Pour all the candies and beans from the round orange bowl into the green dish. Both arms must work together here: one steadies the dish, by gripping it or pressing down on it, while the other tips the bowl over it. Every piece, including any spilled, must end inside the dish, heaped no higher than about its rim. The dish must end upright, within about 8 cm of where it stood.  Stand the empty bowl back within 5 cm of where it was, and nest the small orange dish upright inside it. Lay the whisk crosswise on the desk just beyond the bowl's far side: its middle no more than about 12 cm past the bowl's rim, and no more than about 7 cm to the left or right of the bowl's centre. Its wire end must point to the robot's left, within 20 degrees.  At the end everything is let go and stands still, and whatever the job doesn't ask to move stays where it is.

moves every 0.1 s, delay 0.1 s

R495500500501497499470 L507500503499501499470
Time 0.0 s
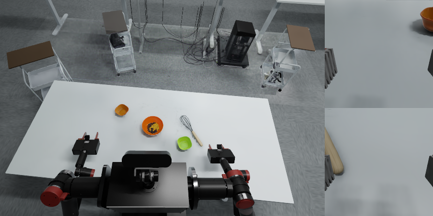C558 R597799361502563578600497500070e611777238 L389795379496537593600503503071e394783240

R490500498501494499470 L516500506499503498470
R479499497503487498479 L530499512498506497479
R469500497506481496491 L544499517496508496491
R461501497507475495500 L555500522494510495500
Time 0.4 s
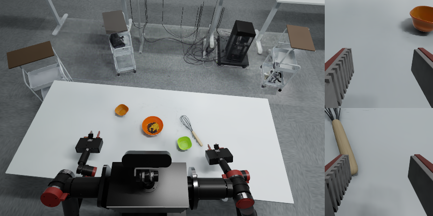C558 R590797361491559580599494516043e617773236 L398795382501541591600501498044e393786246

R455502495507471494500 L562500526494511494500e499517552
R454504495508471494500 L566500527495512493500
R452505496508471495500 L566503526494512493500
R453508495508470495500 L564504526494512494500
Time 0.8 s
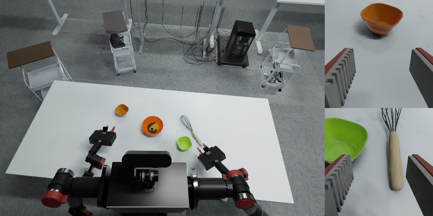C558 R570799359461552576582482554040e636764242 L423797393519548586598491483042e394792267

R455506498509471495500 L564504526494512494500
R459510495507475495500 L564506525494512494500
R465508499507478496500 L564507525494512494500
R476506499504485497500 L557507522495510494500
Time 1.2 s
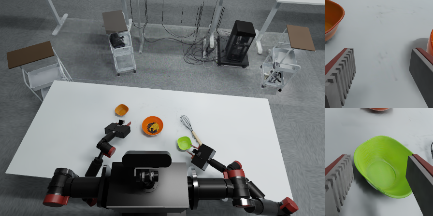C558 R551803357436547561551467579040e650761261 L450800404538554575593480468042e399793288

R485505498501491499500 L549506519496509495500
R492501499501496500500 L533503512497506497500
R498500499 L521502507498504498500
R499501498 L511501503
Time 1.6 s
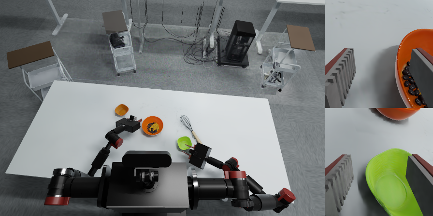C558 R546804357430546555542464583040e652762270 L468803412549556567587471460042e404791302

R499501499 L504500500
L503500499
R498500498 L503500499
L503499499
L503499499
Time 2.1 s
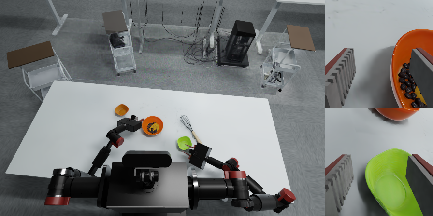C558 R546804357430546555542464583040e652762270 L468803412550556567587471459042e404790303

L501500499
hold
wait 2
R496506502 L507505498
R492511504 L513510496
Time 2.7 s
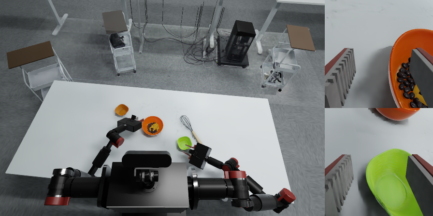C558 R546804357430546555542464583040e651762270 L470803412550555567586471459042e405790303

R489518508500499500500 L515517499
R487523512 L515523503
R490520510 L511519505
R493513508 L508514505
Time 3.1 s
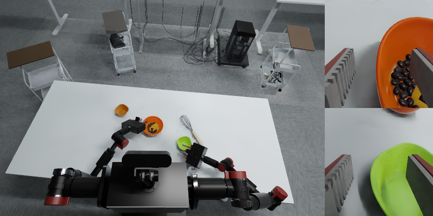C558 R542813360430547554541464584040e647768273 L476811412550555566586471459042e408791301

R497506505 L504508503
hold
hold
hold
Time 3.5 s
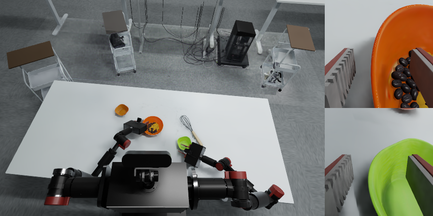C558 R540815362430547554541464584040e645770275 L478814413551556566586471459042e409790301

hold
R500500500500499500460 L500500500500500500460
R500500500500499500460 L500500499500500500460
R500499500500500500470 L500500500500500500469
R500500500500500500482 L500500500500500500481
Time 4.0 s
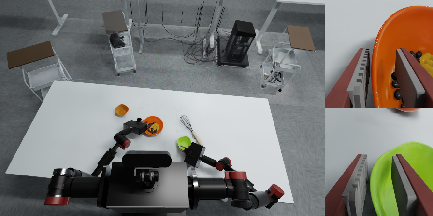C558 R540815362430547554540464584008e646770275 L477814413550555566586471459007e409790301

R500500500500500500493 L500500500500500500493
R500500500500500500493 L500500500500500500495
R500500500500500500493 L500500500500500500495
L500500500500500500495
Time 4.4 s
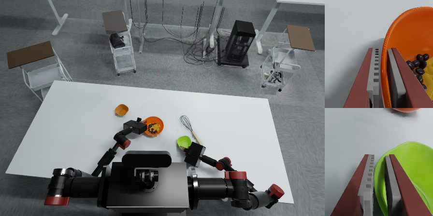C558 R540815362430546554540464584007e646770275 L477814413550555566586471458006e409790301

L500494500
L500489500
L500479500
L500470500
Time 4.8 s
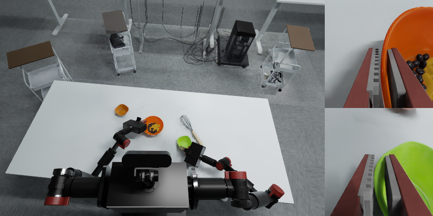C558 R540815362430546554540464584007e646770275 L477811413550556566586471459006e410790302

L501476500
L501485500
L500493500
L500497501
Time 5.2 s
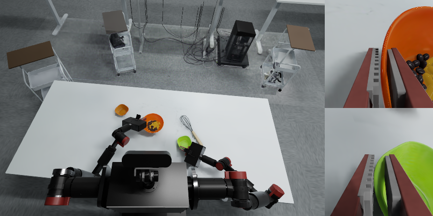C558 R540815362430546554540464584007e646770275 L477802413550556566586471459006e411789305

hold
hold
L504498499501501501495
L509496498502503502495
L519492497505507505495
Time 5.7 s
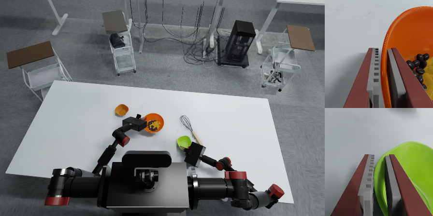C558 R540815362430546554540464584007e646770275 L478802413550556566586473457006e411789306

L528488496507510507495
L536484495509514508495
L542483493511516509495
L543483493512516509495
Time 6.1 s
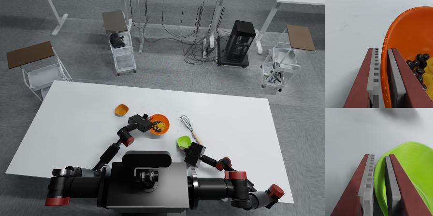C558 R540815362430546554540464584007e646770275 L494795410557554562577491437006e413786313

L543483493512516508495
L543484494512515507495
L542485494512515506495
L541487494513515505495
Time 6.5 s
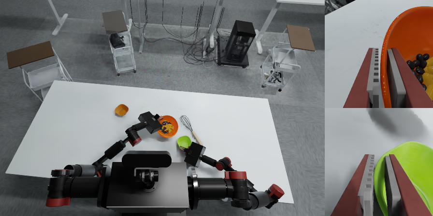C558 R540815362430546554540464584007e646770275 L510790408564551558562510423006e415782320

L541487494513515505495
L540489493512515504495e516489510
L539488494513514502495e518490506
L539490493512514501495
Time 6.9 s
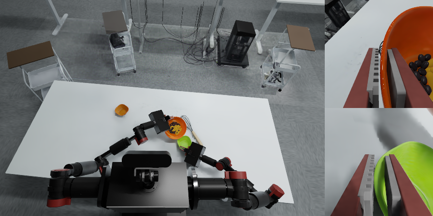C558 R540815362430546554540464584007e646770275 L528784405574544551542530414006e420776327

L538491493512514501495
L536491494513513500495e514487509
L535492494512513500495e516487507
L525494491513509499495
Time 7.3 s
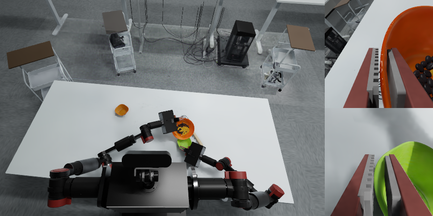C558 R540815362430546554540464584007e646770275 L545781402583537542522547415006e425771331

L514494488515506498495
L506498488511503499495
L501499491508500500495e507514478
L500500495504500500495e507510483
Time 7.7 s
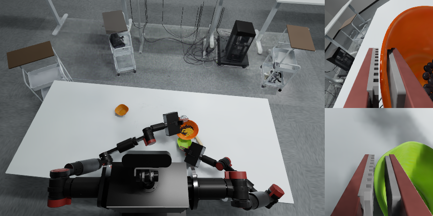C558 R540815362430546554540464584007e646770275 L551779398587528541517562423006e427772330

L500501498
hold
hold
hold
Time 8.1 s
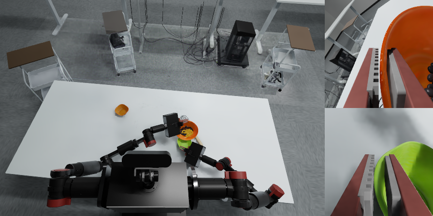C558 R540815362430546554540464584007e646770275 L551779397587527542517564425006e428774326

hold
hold
hold
hold
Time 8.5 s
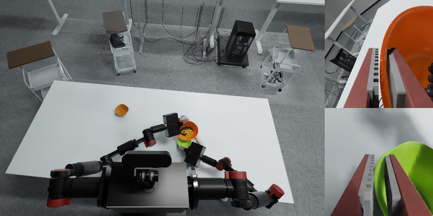C558 R540815362430546554540464584007e646770275 L551779397587527542517564425006e428774326

L500499499504500500495
L500499498507500499495
L499499494509500499495
L499498491512500499495e503513478
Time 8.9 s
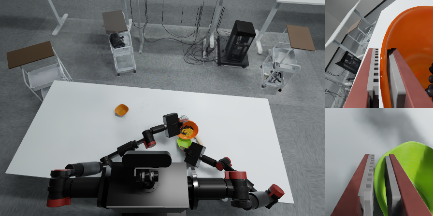C558 R540815362430546554541464584007e646770275 L550778397587523544518569429006e428776324

L499498489510500499495e504513476
L499499488508500499495
L499499490507500499495
L499499491506500500495
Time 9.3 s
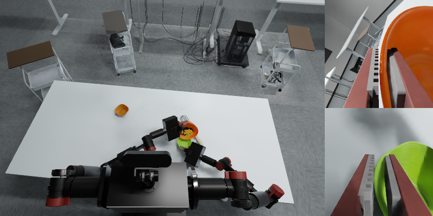C558 R540815362430546554541464584007e646770275 L550777392587515547518578441006e429780316

L500499491506500500495
L500498492506500499495
L499499492506500499495
L499499492506500500495
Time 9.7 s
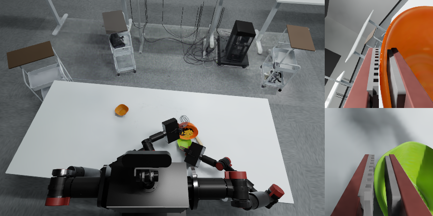C558 R540815362430546554541464584007e646770275 L550776389587510548519584448006e428783311

L499499492506500500495
L500499492506500499495e503504486
L500499493506500499495e503504487
L499499492505500499495
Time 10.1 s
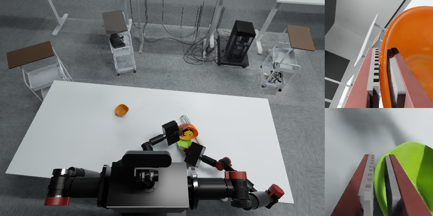C558 R540815362430546554541464584007e646770275 L550775385588504548519588458006e428785306

L499499492505500500495
L499499492505500500495
L500499492506500500495
L500499492506500500495
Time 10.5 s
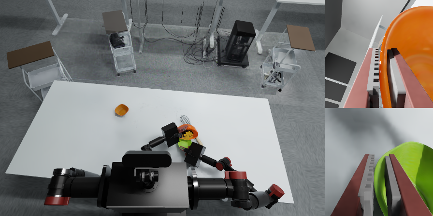C558 R540815362430546554541464584007e646770275 L549774382587500549520591464006e428786302

L499500493506500499495
L499500493506500499495
L499500493506500500495
L500499493506500500495
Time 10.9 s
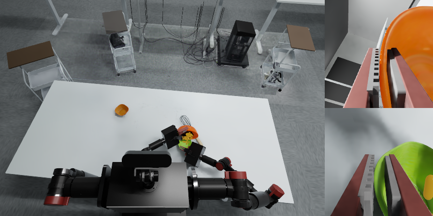C558 R540815362430546554541464584007e646770275 L549774379588495548521594473006e428787299

L500500493506500500495
L499500493506500499495
L499500492507500499495
L500501492507500500495
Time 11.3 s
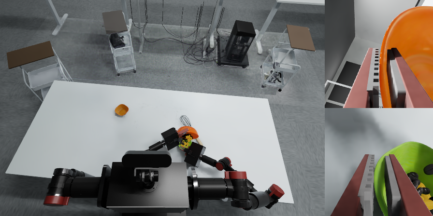C558 R540815362430546554541464584007e646770275 L549773376588489547522596482006e428788296

L500501492507500500495
L499501492507500499495
L499502491508500499495
L499503491509500500495
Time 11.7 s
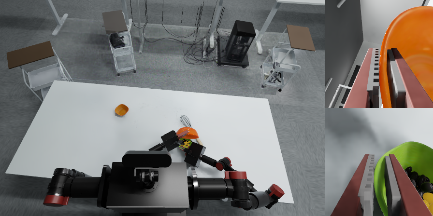C558 R540815362430546554541464584007e646770275 L549773372587483546523597493006e427788294

L499503491509500500495
L499503491509500499495
L500503492508500499495
L500502493506500500495
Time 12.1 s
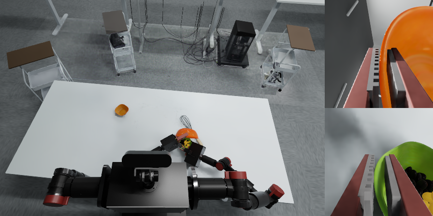C558 R540815362430546554541464584007e646770275 L548774369587476543524597507006e427789292

L500502496503500500495
hold
L500498503497500500495
L500497506494500501495
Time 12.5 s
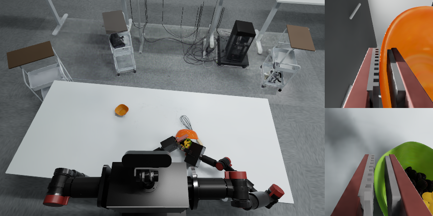C558 R540815362430546554541464584007e646770275 L548775368587475542523597510006e427789292

L501494514487500502495
L502492520481500502495
L503494527475500502495
L503497533471500503495
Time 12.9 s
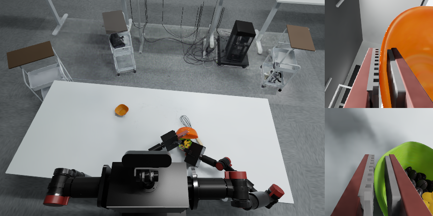C558 R540815362430546554541464584007e646770275 L549772376587490548522596481006e428787298

L503502536470500504495
L504506537470500503495
L504509536471500503495e501476552
L503511537472500503495e500470554
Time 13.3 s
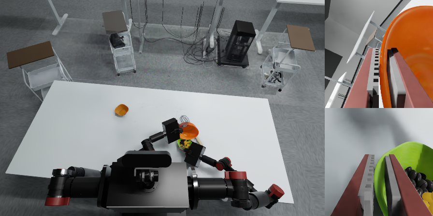C558 R540815362430546554541464584007e646770275 L550774390587512547519580444006e430781312

L502510533476500503495
L502508526479500502495
L501505517487500501495
L501500511493500501495
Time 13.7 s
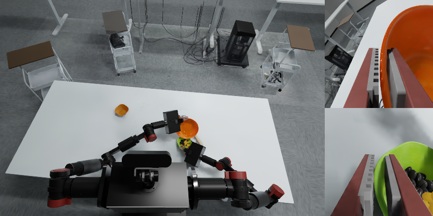C558 R540815362430546554541464584007e646770275 L551779402587531539517557419006e430770329

L500502504496500501495e506495502
L500500501e504501497
hold
hold
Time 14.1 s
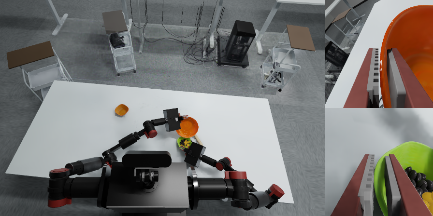C558 R540815362430546554541464584007e646770275 L551779404586533538516553417006e432768331

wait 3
R500500500500500500528 L495502501498498500495
R500500500500500500528 L490502501497496500495
R502495497500500500520 L478505502493492500495
R504489493500500500508 L468507503489488500495
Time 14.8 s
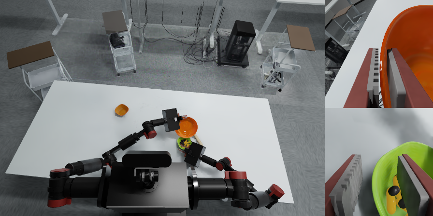C558 R540814362430546554541464584030e646769275 L548779404585534540521549415006e432770328

R510480489500501500500 L458509504486484500495
R514473486499502500500 L451513505483482499495
R519477497496507501500 L449515506483482498495
R524486509493511502500 L449516505483482497495
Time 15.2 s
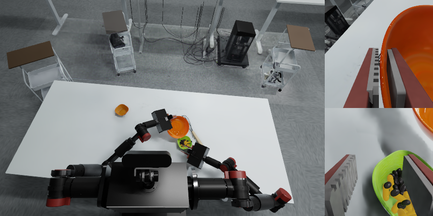C558 R545805358431547555544466583034e649765270 L529784406574544551542529414006e431778318

R531489520490516503500 L449516505484481495495
R537493525487521504500 L450517505484481494495
R540496528487522504500 L450518506485482493495e494509484
R540500528486522504500 L450519506486482492495e492509485
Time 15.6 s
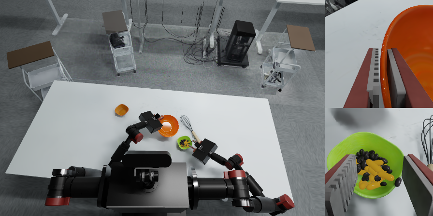C558 R559801367444554563567483573034e648766267 L507790409562551559567504426006e431783308

R533502523488519503500 L451520507487482491495
R528504519490516502500 L452520507487482489495
R519503514494511502500 L459522506490485490495
R511503508496506501500 L466525505492487492495
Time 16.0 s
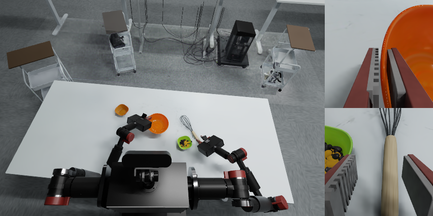C558 R573803376460563566584498554034e643770270 L485798412553555565583480448006e429786301

R505501504498503501500 L480530502495492495495
L492535501498497497495
L497526500
L499516499
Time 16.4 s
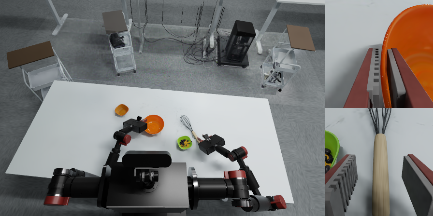C558 R575803377462565566586500550034e642772271 L478811413550555566586471458006e427787296

L500508500
L500502500
hold
hold
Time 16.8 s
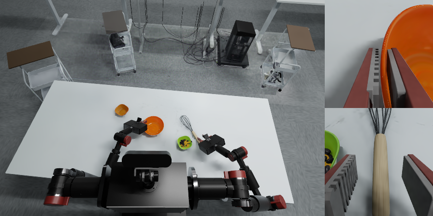C558 R575803377462565566586500550034e642772271 L478814413551555566586471458006e426788295

L500500500500500500535
L500500500500500500535
L497495498500500500526
L494489496500500500514
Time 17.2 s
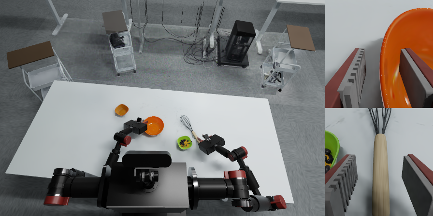C558 R575803377462565566586500550034e642772271 L477813413551555567586471458032e426788295

L488477492
L482468489500500501500
L477472497503502506500
L474481503505505511500
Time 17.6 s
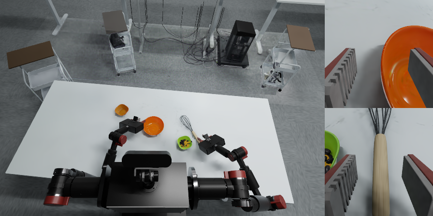C558 R575803377462565566586500550034e642772271 L471803410550555567586473458039e424788295

L467487511508507517500
L461492517510509522500
L458497518510510524500
L456500519510510524500
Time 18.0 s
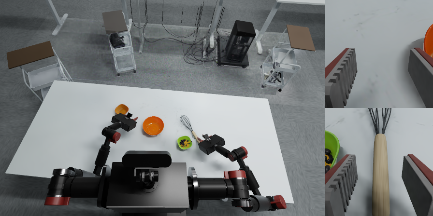C558 R575803377462565566586500550034e642772271 L456798415542560568584503446039e412789303

L461503517509508521500
L467505514508507518500
L478504509505505512500
L487503505503503506500
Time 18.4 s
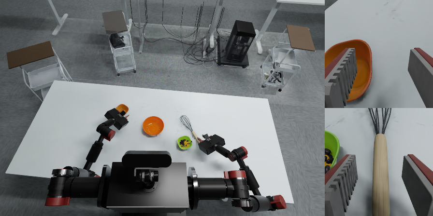C558 R575803377462565566586500550034e642772271 L440800421531563571571535439039e397788309

L494502503502502503500
L498501501
hold
hold
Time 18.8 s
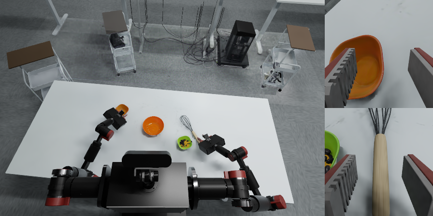C558 R575803377462565566586500550034e642772271 L439800422531562572569537438039e394788310

L500504503
L501509505
L502518510
L502525516500501500500
L501525515
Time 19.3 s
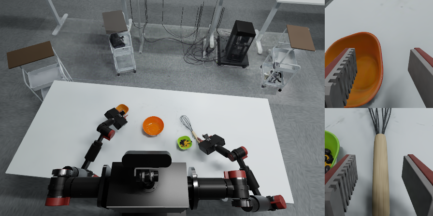C558 R575803377462565566586500550034e642772271 L439806425531562572568538437039e394787310

L501522514
L501517510
L501510507
L500505504
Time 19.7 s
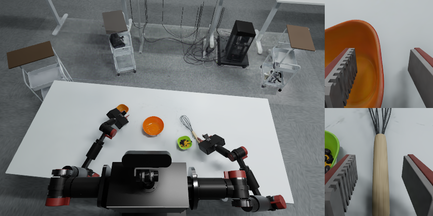C558 R575803377462565566586500550034e642772271 L440815431531562571568538437039e395787312

hold
hold
hold
L500500500500500500461
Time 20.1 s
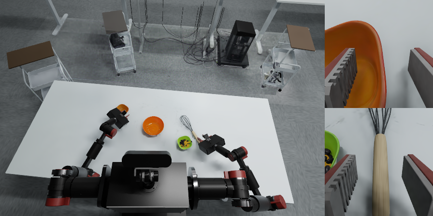C558 R575803377462565566586500550034e642772271 L440815431532562572568538437039e395787312

L500500500500500500461
L500500500500500500471
L500500500500500500483
L500500500500500500495
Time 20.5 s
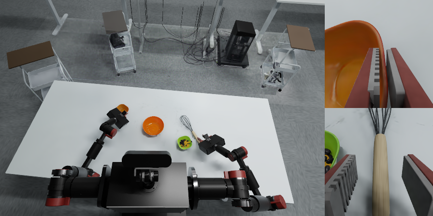C558 R575803377462564566586500550034e642772271 L440815431532562572568538437004e395787312

hold
hold
hold
L500494500
L500489500
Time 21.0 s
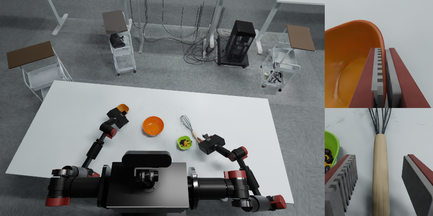C558 R575803377462564566586500550034e642772271 L440815431532562572568538437003e395786312

L500479500
L500470500
L500476501
L500485501
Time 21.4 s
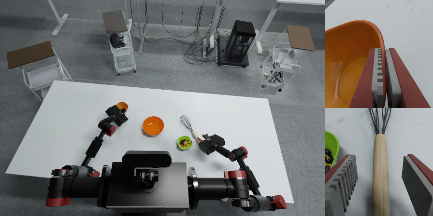C558 R575803377462564566586500550034e642772271 L440805432532562572568538437003e395785315

L500493500
hold
hold
hold
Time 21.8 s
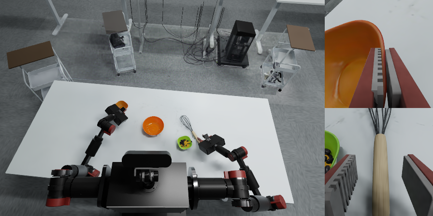C558 R575803377462564566586500550034e642772271 L439803431531562572568537437003e395785316

L505497497500502500498
L510494493500503500498
L522488485500506500498
L533484479500508500498
L543482472500511500498
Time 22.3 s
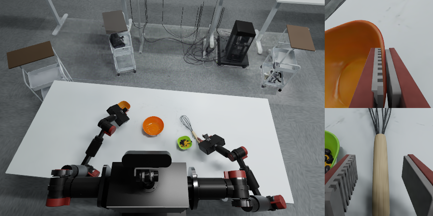C558 R575803377462564566586500550034e642772271 L449798426538562569563537432003e396784317

L550481468500513500498
L553486466500514500498
L554489465500514500498
L554495465500514500498
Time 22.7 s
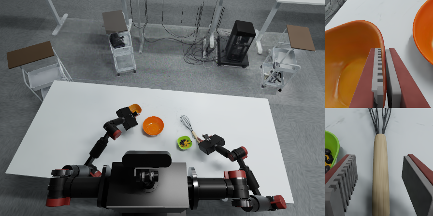C558 R575803377462564566586500550034e642772271 L468792413549562561550538422003e401784317

L554500464500514500498
L548506468500513500498
L543511472500511500498
L530524480500507500498
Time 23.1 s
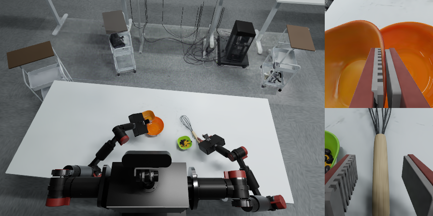C558 R575803377462564566586500550034e642772271 L493794397561562548531537413003e407785315

L517535489500504500498
L507537495
L501536498
L499527499
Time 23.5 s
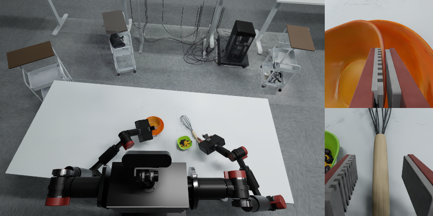C558 R575803377462564566586500550034e642772271 L498807394563562546528537411003e408787311

L499517499
L500507500
hold
hold
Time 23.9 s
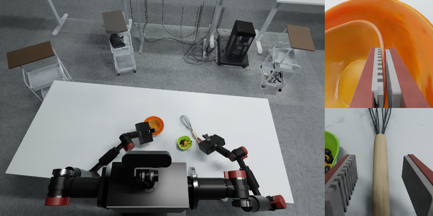C558 R575803377462564566586500550034e642772271 L498813394563562546528537411003e407788308

hold
R500501500500500500506 L500500500500500500514
R500500500500500500506 L500500500500501500512
L500500500500500500506
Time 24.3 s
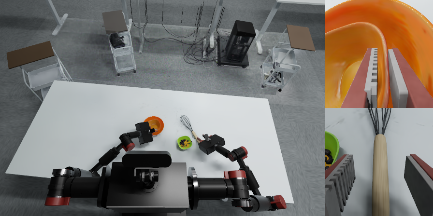C558 R575803378462564566587500550039e642772271 L498813394563562546527537411011e407788308

hold
hold
hold
L498494497
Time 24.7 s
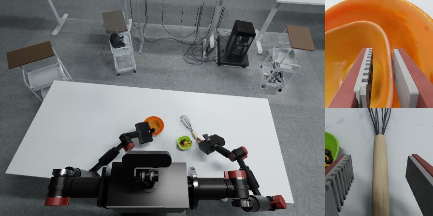C558 R575803378462564566587500550040e642772271 L498813394563562546527538411015e406789308

L495487494
R499505503 L491474487500501499500
R498511506 L487464481499501498500
R495520511 L486464481493501492500
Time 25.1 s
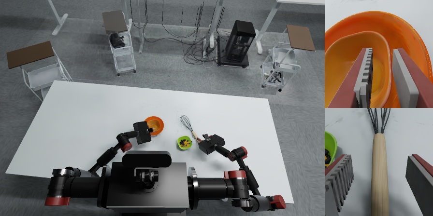C558 R575805378462564566587500550040e641773271 L495804390564561546528537411015e404789308

R492527515 L487469483487503486500
R492525515 L487476483484504483500
R493521513 L486482483483504481500
R494516510 L489489488488503486500
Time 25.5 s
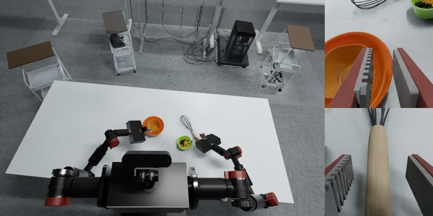C558 R572815384462565566587500550040e636777274 L489792382579553531529513405015e397788309

R496512507 L493494493493502491500
R498505503 L497498497496501496500
hold
hold
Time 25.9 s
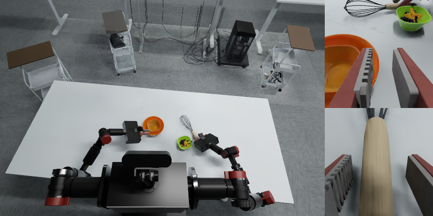C558 R571819387462565566587500550040e634779275 L486790380585547524527500404015e392788307

hold
hold
R500500501500500500469
R500500500500500500469
R500500500500500500478
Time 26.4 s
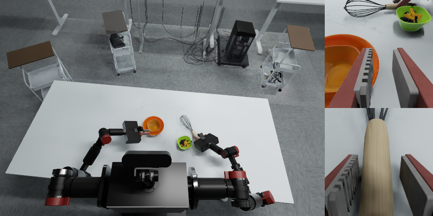C558 R571819387462564566587500550026e634779275 L486790380585547524527500404015e392788308

R500500500500500500488
R500500500500500500489
R500500500500500500489
R500494500
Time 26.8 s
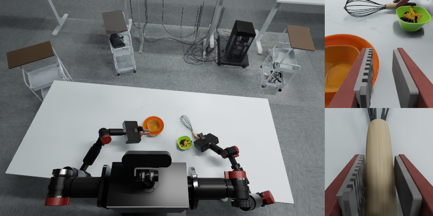C558 R571819387462564566587500550021e634779276 L486790380585547524527500404015e392788308

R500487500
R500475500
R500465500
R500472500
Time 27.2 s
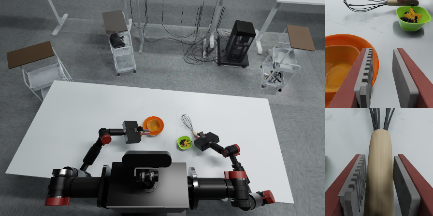C558 R570811386462564566587500550016e634779277 L486790380585547524527500404015e392788308

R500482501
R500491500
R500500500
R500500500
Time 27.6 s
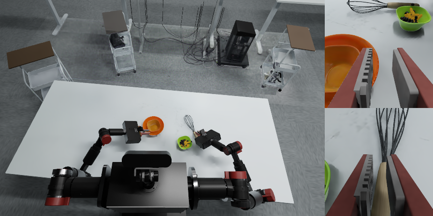C558 R570804387462564566587500550010e635778280 L486790380585547524527500404015e392788308

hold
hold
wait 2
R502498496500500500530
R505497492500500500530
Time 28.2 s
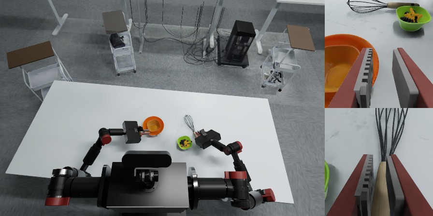C558 R570804387462564567587500550014e636778279 L486790380585547524527500404015e392788308

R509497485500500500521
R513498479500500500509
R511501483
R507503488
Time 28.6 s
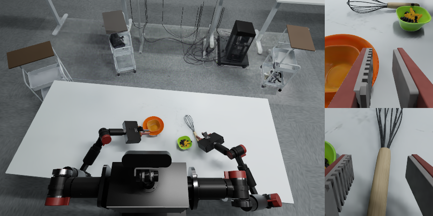C558 R574803380462564566587500550040e640774273 L486790380585547524527500404015e392788308

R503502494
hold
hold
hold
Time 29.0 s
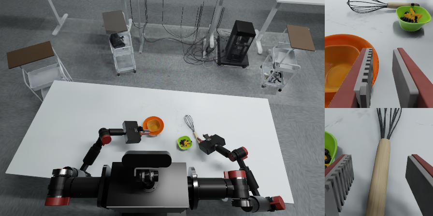C558 R575803378462564566587500550040e641773270 L486790380585547524527500404015e392788308

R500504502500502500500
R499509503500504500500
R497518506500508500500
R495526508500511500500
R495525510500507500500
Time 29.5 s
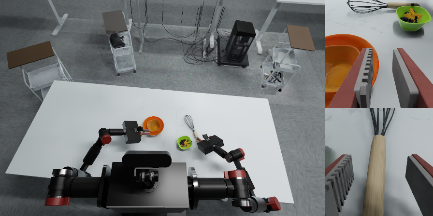C558 R575809380468564570591499542040e636776269 L486790380585547524527500404015e392788308

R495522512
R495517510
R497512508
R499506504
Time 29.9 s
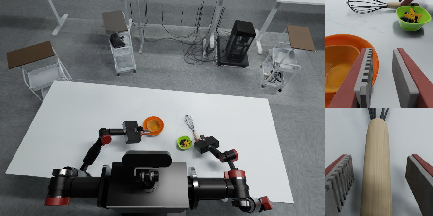C558 R573818384471564571593500538040e629781269 L486790380585547524527500404015e392788308

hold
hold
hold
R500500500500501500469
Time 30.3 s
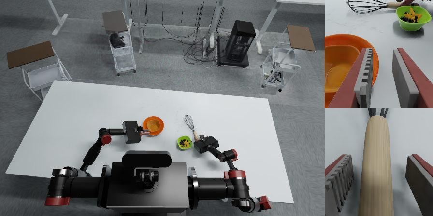C558 R573819384471565571593500538040e629782270 L486790380585547524527500404015e392788308

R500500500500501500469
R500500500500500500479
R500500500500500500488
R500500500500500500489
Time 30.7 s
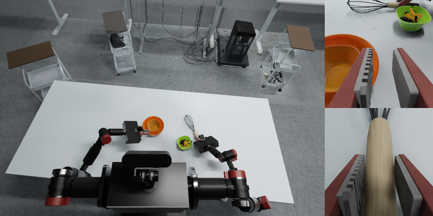C558 R573819385471564571593500538021e628782270 L486790380585547524527500404015e392788308

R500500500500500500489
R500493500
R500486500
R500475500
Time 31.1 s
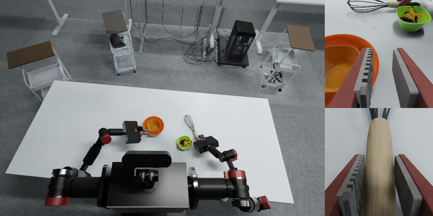C558 R572817384471565571593500538021e628782271 L486790380585547524527500404015e392788308

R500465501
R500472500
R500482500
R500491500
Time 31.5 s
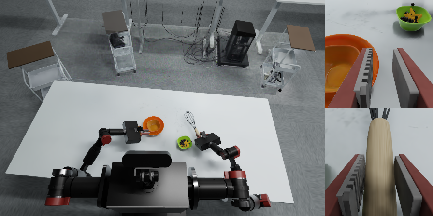C558 R572805384471564571593500538021e629782274 L486790380585547524527500404015e392788308

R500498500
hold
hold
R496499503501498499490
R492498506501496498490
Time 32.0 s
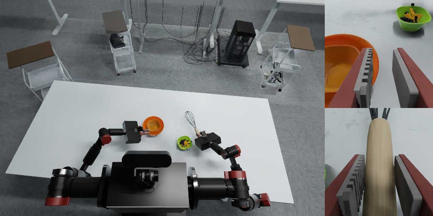C558 R572804385471564571592499538021e629782276 L486790380585547524527500404015e392788308

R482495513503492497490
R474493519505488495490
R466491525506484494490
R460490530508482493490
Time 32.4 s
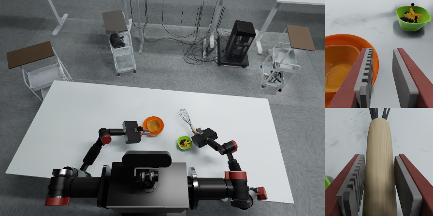C558 R564802391465563570585491551021e627783285 L486790380585547524527500404015e392788308

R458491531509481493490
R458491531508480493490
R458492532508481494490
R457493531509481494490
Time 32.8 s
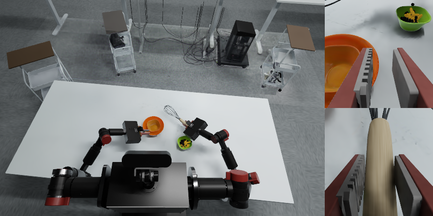C558 R546799404451559565565475572021e622782304 L486790380585547524527500404015e392788308

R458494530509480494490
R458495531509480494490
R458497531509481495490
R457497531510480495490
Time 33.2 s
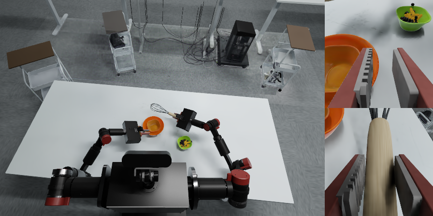C558 R525796419437555555534456583021e611777323 L486790380585547524527500404015e392788308

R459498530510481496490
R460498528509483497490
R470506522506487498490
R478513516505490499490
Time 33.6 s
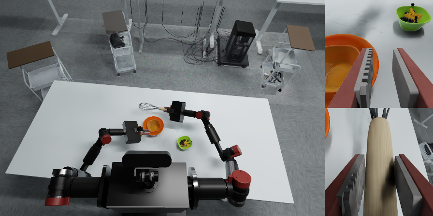C558 R511796430427552545511444582021e600771335 L486790380585547524527500404015e392788308

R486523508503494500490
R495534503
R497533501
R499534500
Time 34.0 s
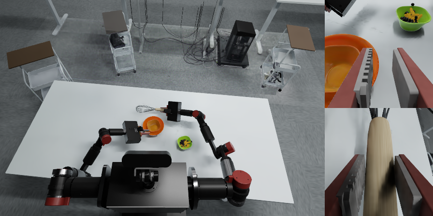C558 R506807434425551542505441581021e591770338 L486790380585547524527500404015e392788308

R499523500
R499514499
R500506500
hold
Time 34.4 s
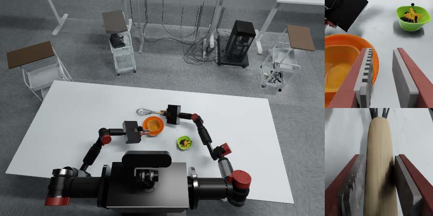C558 R506816433425551541505442581021e588771337 L486790380585547524527500404015e392788308

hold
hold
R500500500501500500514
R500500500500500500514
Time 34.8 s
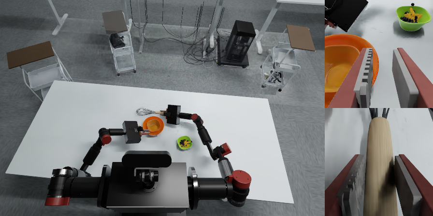C558 R506816434425551542505441581024e587771337 L486790380585547524527500404015e392788308

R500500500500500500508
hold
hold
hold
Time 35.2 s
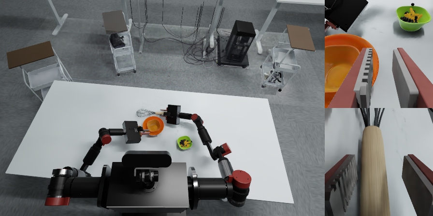C558 R506816434425551542505441581034e588771336 L486790380585547524527500404015e392788308

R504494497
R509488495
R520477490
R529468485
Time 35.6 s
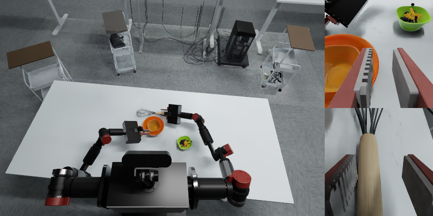C558 R508811432424550542505441581034e592772335 L486790380585547524527500404015e392788308

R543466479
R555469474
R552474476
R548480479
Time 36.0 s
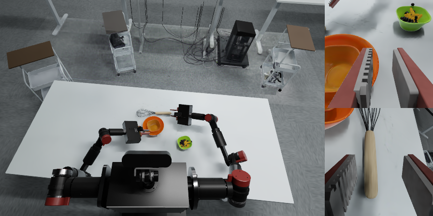C558 R527798422424550542505441581034e610774328 L486790380585547524527500404015e392788308

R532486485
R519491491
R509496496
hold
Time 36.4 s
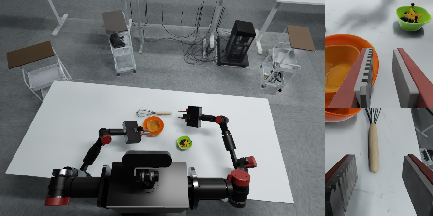C558 R538792417424550542505441580034e620774322 L486790380585547524527500404015e392788308

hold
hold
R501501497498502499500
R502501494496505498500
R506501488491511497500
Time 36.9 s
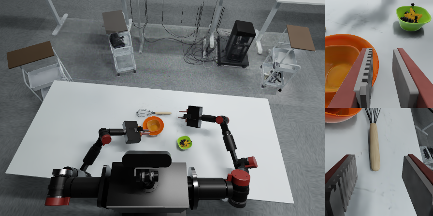C558 R539792416426552543507443582034e621774322 L486790380585547524527500404015e392788308

R509502482487516496500
R512502476484521494500
R514503472482524493500
R515504472481525492500
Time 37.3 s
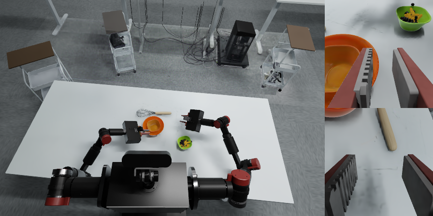C558 R543794406442567547528462588034e624773320 L486790380585547524527500404015e392788308

R513505471480525493500
R513506470480525493500
R514508470480525493500
R514508470480525493500
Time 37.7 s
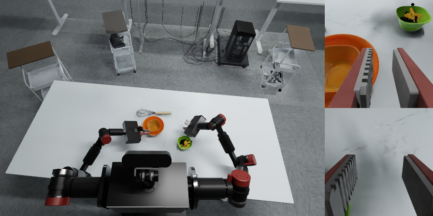C558 R550797393469586540559485579034e618772326 L486790380585547524527500404015e392788308

R513509469479525493500
R513510469479525493500
R512510470480525493500
R510509474483521494500
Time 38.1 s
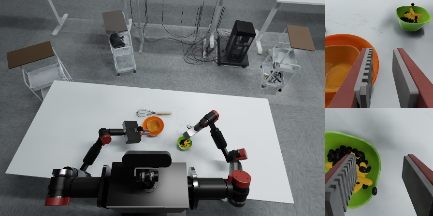C558 R557801380491598519585498552034e608771333 L486790380585547524527500404015e392788308

R508508479486517495500
R506506486490511497500
R503503491494506498500
R502501496498503499500
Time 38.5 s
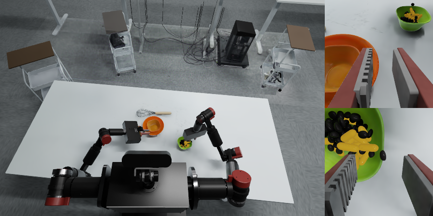C558 R560804372500600500595500531034e602771335 L486790380585547524527500404015e392788308

hold
hold
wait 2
R500506501
R499512501
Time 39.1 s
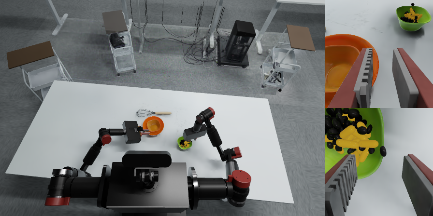C558 R560804372500600500595500530034e602772334 L486790380585547524527500404015e392788308

R499517501
R499520502
R497513500
R493504498
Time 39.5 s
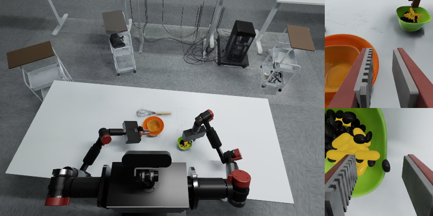C558 R559811372500600500595500530034e602774332 L486790380585547524527500404015e392788308

R492501497
R492500497
R494495498
R496491499
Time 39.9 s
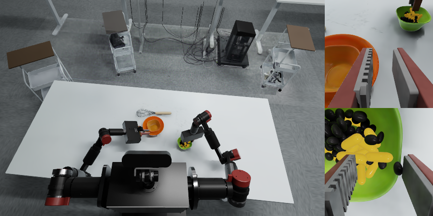C558 R556812371500600500595500530034e600773333 L486790380585547524527500404015e392788308

R499476504
R501463508
R502460515
R503461521
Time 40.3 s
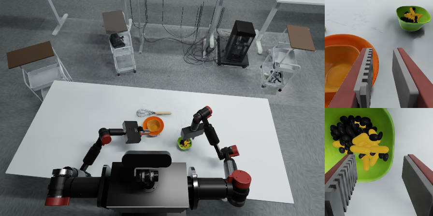C558 R557801374501600500595499530034e597769338 L486790380585547524527500404015e392788308

R502473516
R501484509
R500492504
R500498501
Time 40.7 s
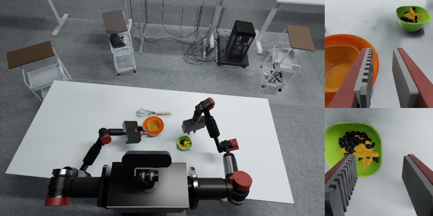C558 R557790379500600500596499529034e596762344 L486790380585547524527500404015e392788308

hold
hold
hold
hold
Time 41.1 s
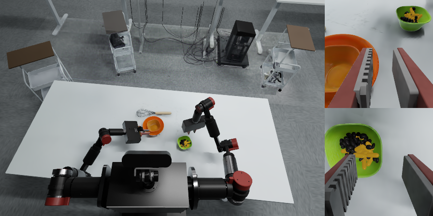C558 R557790380500600501596500529034e595762345 L486790380585547524527500404015e392788308

hold
hold
hold
hold
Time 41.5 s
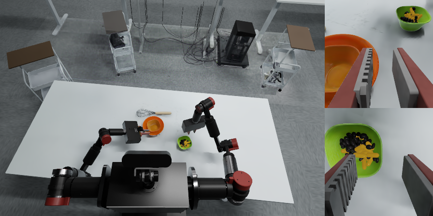C558 R557790379500600500596500530034e595762345 L486790380585547524527500404015e392788308

hold
hold
hold
hold
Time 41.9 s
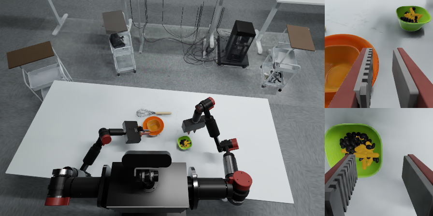C558 R557790379500600500596500530034e595762345 L486790380585547524527500404015e392788308

done
